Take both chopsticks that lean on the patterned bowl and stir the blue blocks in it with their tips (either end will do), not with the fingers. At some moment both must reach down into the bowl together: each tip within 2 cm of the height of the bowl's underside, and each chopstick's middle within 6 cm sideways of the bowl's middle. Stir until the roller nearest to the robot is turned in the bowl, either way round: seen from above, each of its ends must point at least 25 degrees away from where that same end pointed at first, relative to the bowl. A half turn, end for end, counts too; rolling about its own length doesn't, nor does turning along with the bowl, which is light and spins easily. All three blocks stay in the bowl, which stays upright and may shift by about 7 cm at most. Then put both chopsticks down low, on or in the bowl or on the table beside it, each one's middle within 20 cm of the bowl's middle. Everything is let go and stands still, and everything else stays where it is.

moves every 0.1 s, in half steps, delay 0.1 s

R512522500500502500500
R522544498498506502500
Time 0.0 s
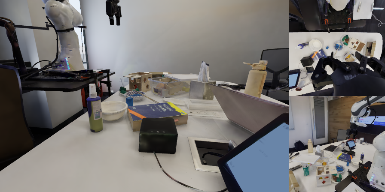C517 R456463473501599513521487597088e343368495

R536570497498508502493
R544586497496510503493
R549590498496512503494
R551590502499512504495
R552590504499514504495
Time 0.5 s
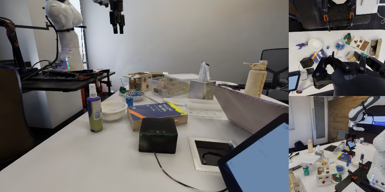C517 R462477471500599511525490596081e355364493

R553590502498514502495
R543564502498510502500
R543564502498510502495
R549566500498512502495
R557574501498514500500
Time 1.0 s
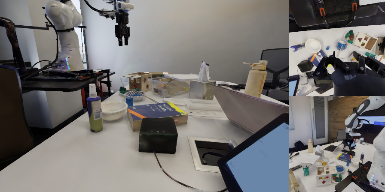C517 R467490471499600509530491595073e370361491

R547558501498510502500
R549564500498510502495
R555568499498512502495
R561578498498512502500
R549562500498510502500
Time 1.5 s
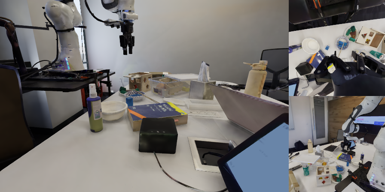C517 R473502471499600508535493593066e386362489

R551568500498510502495
R555572499498512502495
R559582498498514500500
R549564498498510500500
R551570498498510502495
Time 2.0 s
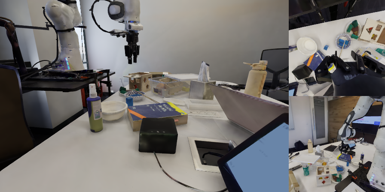C517 R480515470497600507540494591061e404366488

R555574499498512502495
R561582498498514500500
R551564500498510500500
R551570500496510501500
R553574500496512501500
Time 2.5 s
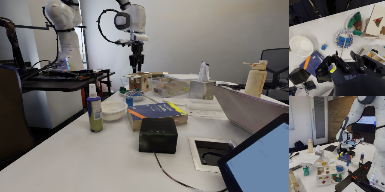C517 R486528470496600506544497590056e419373487

R559582498498514500500
R549566500498512500500
R549566498498510500491
R547560499498510498491
R545556499498510498494
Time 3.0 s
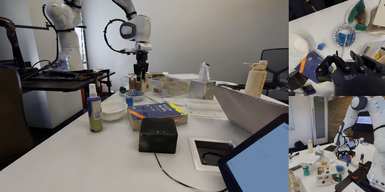C517 R492540469494600504549499587050e431382487

R541552500498510498500
R537544501500508498500
R533536502500508498500
R531528502500508498500
R529524500500508498500
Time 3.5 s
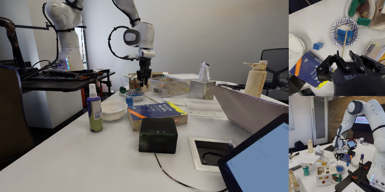C517 R497548469494600504551500586047e438389487

R527522501500506498500
R525520501500506498500
R523520504500506498500
R521516504500506498500
R517512505
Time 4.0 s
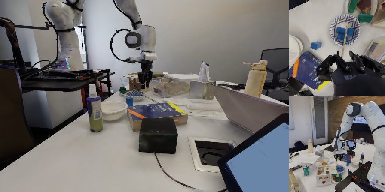C517 R499552468493600503553500585047e441392486

R515506503
R515504503
R513502504
R513502504
R511502504
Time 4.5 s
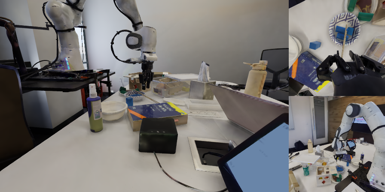C517 R500552469494600503553500585047e441393486

R507502503
hold
hold
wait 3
R500520500500500500493
R502542500500502500493
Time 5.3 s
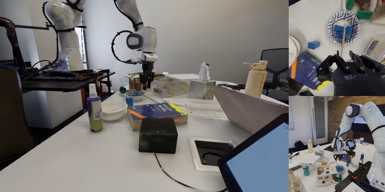C517 R501553469495600503555500584047e442394487

R502542500500502500495
R502548500500502500496
R504546499500502500495
R506544499
R505538497
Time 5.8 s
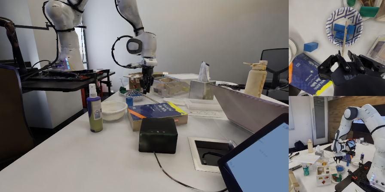C517 R500560469494600503555501583036e446399487

R505532497
R505526497
R505522497
R505520497
R504520497502502500500
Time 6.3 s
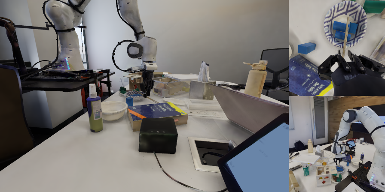C517 R501566469494600502556501583036e448404486

R504518497
R502514500502502500494
R502508500502502500494
R502504500502502500495
hold
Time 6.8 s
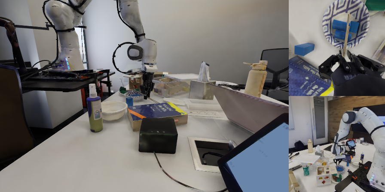C517 R501568469494600502556501583029e449406486

hold
hold
hold
hold
hold
hold
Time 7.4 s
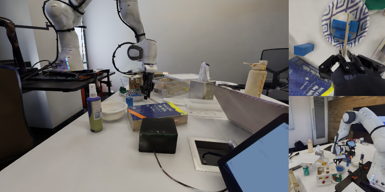C517 R501568469495600503557500582029e449406485

R500500500500498500471
R500500500500498500471
R500500498500498500474
R500500498500498500485
R500500498500498500492
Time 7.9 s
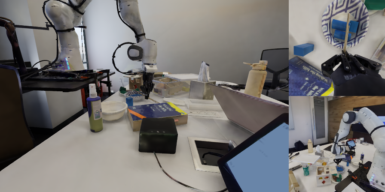C517 R501568469495600503557500582008e449406485

R500500498500498500492
R500500498500498500492
hold
hold
hold
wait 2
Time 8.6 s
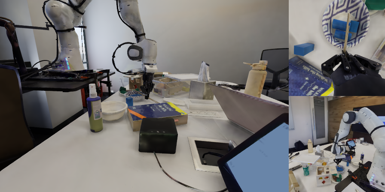C517 R501568469495600503557500582008e449405485

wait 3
R501474504502504502492
R502450508505506505492
R501408514508514511492
R496370521513522516492
R488362533516532521492
R476368544519538525492
R463400552522542528492
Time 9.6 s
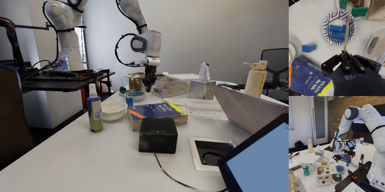C517 R503553472488599512565499576008e444397485

R456428558524544528492
R456448556524544530492
R460458555524546530492
R468458553524546530492
R472458555524546530492
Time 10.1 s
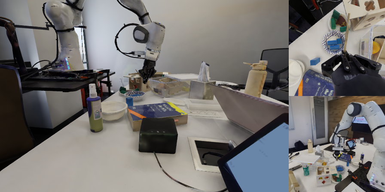C517 R497544480477593528580501560008e440391484

R476456552524546530492
R477456549526546529492
R479458547526546529492
R480460545527546531492
R482464542525544532492
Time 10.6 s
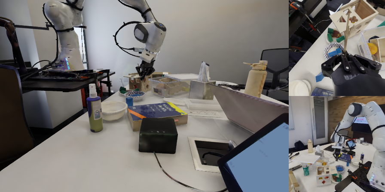C517 R492539487472582550592509537008e439392480

R484468540525544532492
R487482537525544532492
R488494533527544531492
R493508526524540530492
R498516521520534527492
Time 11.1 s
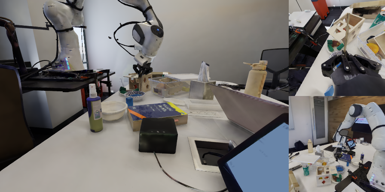C517 R489536491474571566596519518008e439393476

R504518518516526521492
R506514519514522518492
R508506519511516514492
R507504517509516515492
R509502516509516515492
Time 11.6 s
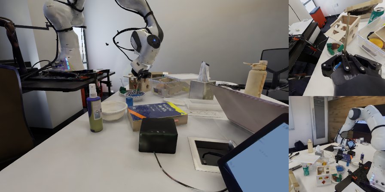C517 R487541492476563574596527508008e442399471

R507504515511516514492
R507502513509514513492
R507498513508512511492
R507494513506510509492
R507490515506508509492
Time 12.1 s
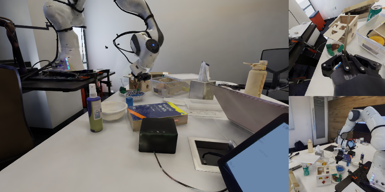C517 R488544492478561576595530504008e443402469

R507488515504506507492
R507486513504506507492
R506490511503506505492
R503494505
R501498504
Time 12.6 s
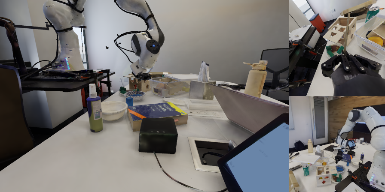C517 R489542493479559578595532502008e444402469

R498500500
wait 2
R502516498
R505530497
R511540496498502500492
R517546493
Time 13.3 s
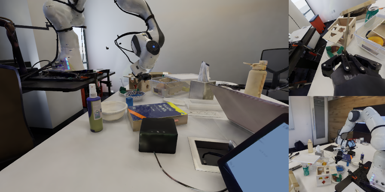C517 R489543494479558579594533501008e444403469

R525546491498504500492
R530544488
R533534481
R533524473
R530514467
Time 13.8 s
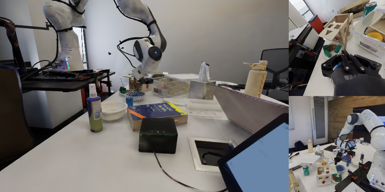C517 R493549493480558579594534499008e447409468

R527504464
R516494476498502500492
R504486491496504501492
R497482515
R496478533
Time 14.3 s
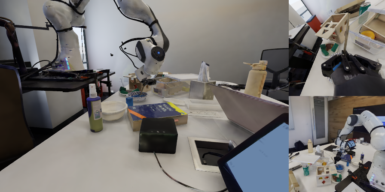C517 R497550490482558579594534497008e448412467

R490478543
R483480546
R469494537
R458508527495502497492
R448518516
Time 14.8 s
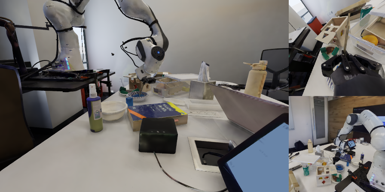C517 R496549497481557580594535497008e448410469

R443524509497498495492
R444508505496496493492
R449494502496494493492
R452482495495494493492
R453470491493494493492
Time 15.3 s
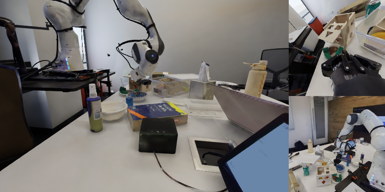C517 R488551499480556580593536498008e447409470

R463472479491496494492
R473478467490498492492
R486490452487502488492
R497498442485506485492
R495498454487506486492
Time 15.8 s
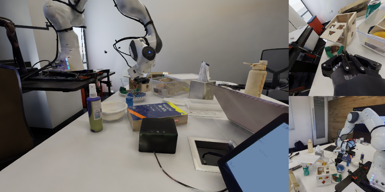C517 R487549496482559579594535496008e445405470

R498500458487510486492
R500500461487512484492
R499500464487512484492
R492502469486514482492
R487502474484514481492
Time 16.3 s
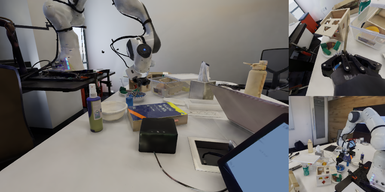C517 R489551489492564576595529486008e444404468

R482500481485510485492
R477500488485510485492
R476502493485510485492
R474506493482510483492
R470510494482510483492
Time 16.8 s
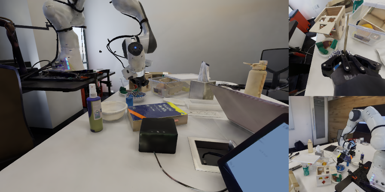C517 R490553487504568573594521475008e442401468

R470508492483506487492
R469506488486502491492
R473502487489498494492
R477498488491496494492
R482496489491496494492
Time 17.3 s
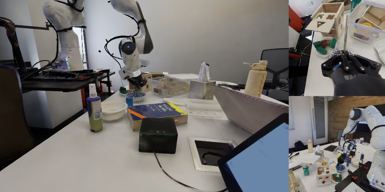C517 R488555487511571570594516469008e441399468

R482496491493496495492
R484494493495498497492
R489492496
R496494499
R500494502
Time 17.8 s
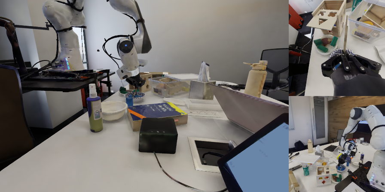C517 R486555485511573567595513470008e440398467

R503498504
R503500504
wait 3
R502506500
R502508500
R502508500
R502508500
R502508500
R502508500
R502508500
R502508500
R502508500
R502508500
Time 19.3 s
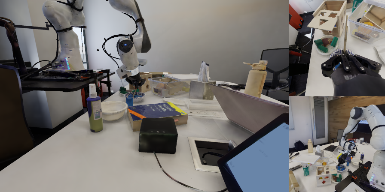C517 R485554486511573568595513470008e440397467

R504506499
R504504499
R504502499
hold
hold
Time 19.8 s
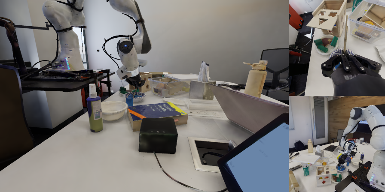C517 R486555486511573568595513470008e440398467

hold
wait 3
R505476507
R509454515
R514430522
R516410527
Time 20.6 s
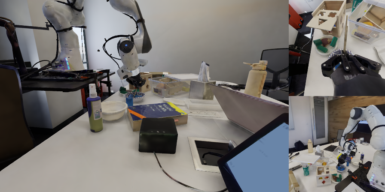C517 R487554486512573567595512470008e440397468

R509412527496492501492
R501422524494484499492
R495444513489470498492
R490464502485462497492
R492482489483456495492
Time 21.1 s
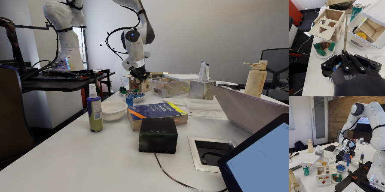C517 R492543490508575565598506481008e436391473

R498492480480452494492
R504502471478450492492
R509506465478448490492
R511512461478446490492
R510518459478446490492
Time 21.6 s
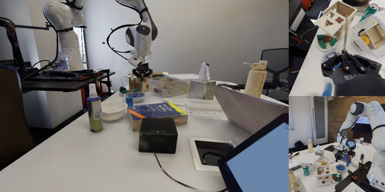C517 R494542487496582557600500506008e437390476

R511524453478446490492
R513528451478446490492
R514528446478446490492
R515528442478444490492
R518528439478444490492
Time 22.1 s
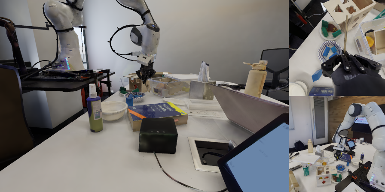C517 R497545480486589544593495538008e440392479

R520526435478446490492
R521530433478446490492
R519530433478448490492
R512526447482460493492
R509526453485466495492
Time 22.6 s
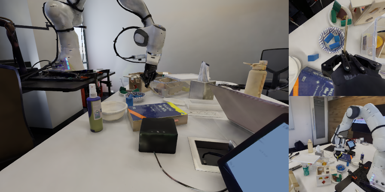C517 R501550471483594528576495564008e443396481

R506526458487470496492
R506524460487472496492
R505522462487474498492
R504518469489478498492
R502516471490480500492
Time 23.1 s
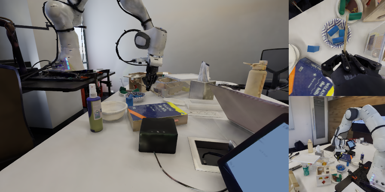C517 R503554466483596520566496575008e445399482

R502514471490482500492
R502514471490482500492
R502514471491482498492
R501510475492486500492
R500506478494490501492
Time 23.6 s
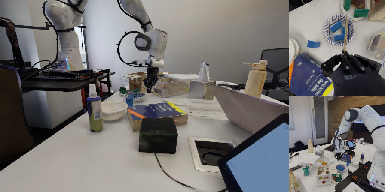C517 R504557464483597515559498580008e446401482

R498502482494492501492
R499502484494492501492
R497500484494492501492
R497500484494494501492
R497500486496496501492
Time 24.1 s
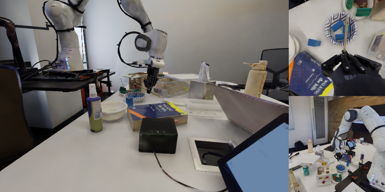C517 R504557463483597514558499582008e447402482

R498502492
R499502496
hold
hold
hold
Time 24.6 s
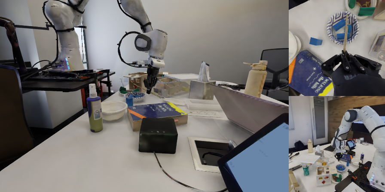C517 R503557461482598512556500583008e447402482

hold
R500516500
R500530500
R500530500
R502536502
R505534503
R507532505
R507526507
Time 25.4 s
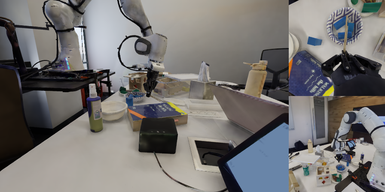C517 R503563460481598511556501583008e449406482

R507524507
R506520509
R506520509
R506520509
R506516509
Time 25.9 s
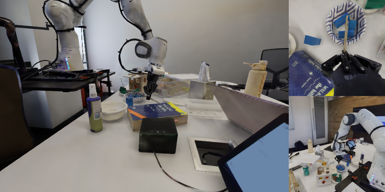C517 R503567460481598510556502583008e450409482

R506512509
R506506509
R506502509
R506500509
R504500509
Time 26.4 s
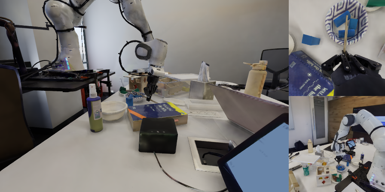C517 R503568460481598510556502583008e451411482

R504500507
R501500506
hold
hold
hold
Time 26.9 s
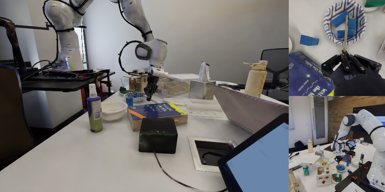C517 R504569461482598512557500582008e451411481

hold
R500500502500498500520
R500498500500498500520
R500498500500498500520
R500498500500498500510
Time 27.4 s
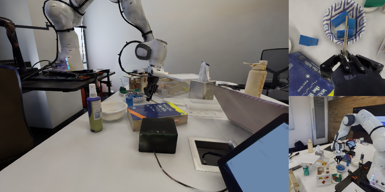C517 R504569461482598513557500582023e451411480

hold
hold
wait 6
R498480500500500502506
R498460500500500502506
R498428500500500502519
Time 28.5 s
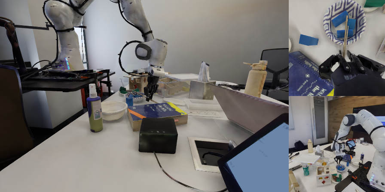C517 R504568461483598512556499583032e450410481

R492400502500500502514
R484380501499500504536
R476368503499500504526
R470378504499500506539
R466390503497500507530
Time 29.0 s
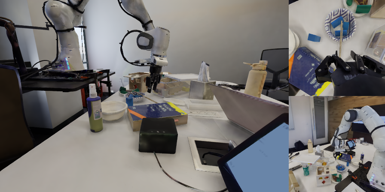C517 R508552461485598513556497583062e446401482

R464426501497500507521
R465458499495502507511
R465482499495502507500
R469494496496502509500
R473496495495502507500
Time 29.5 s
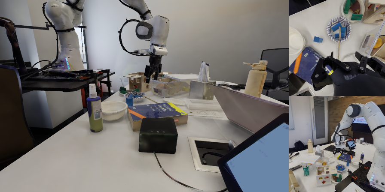C517 R507542462485598515556496583088e440392483

R476494494495502507500
R481492496495502505500
R487490498
R494492501
R498494500
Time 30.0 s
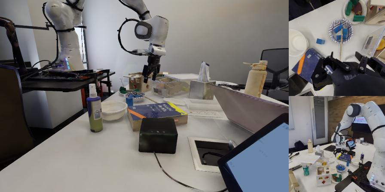C517 R504542461482598512557500582088e440392484

hold
hold
hold
hold
hold
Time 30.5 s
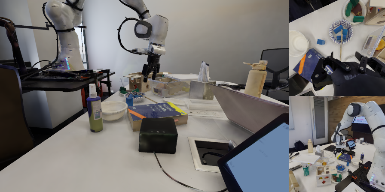C517 R504541461482598512557500582088e439391484

hold
hold
hold
hold
hold
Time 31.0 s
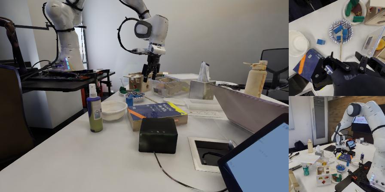C517 R504541461482598512557500582088e439391484

hold
hold
hold
hold
hold
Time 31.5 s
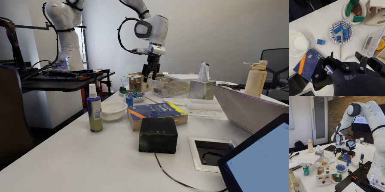C517 R504541461482598512557500582088e439391484

done
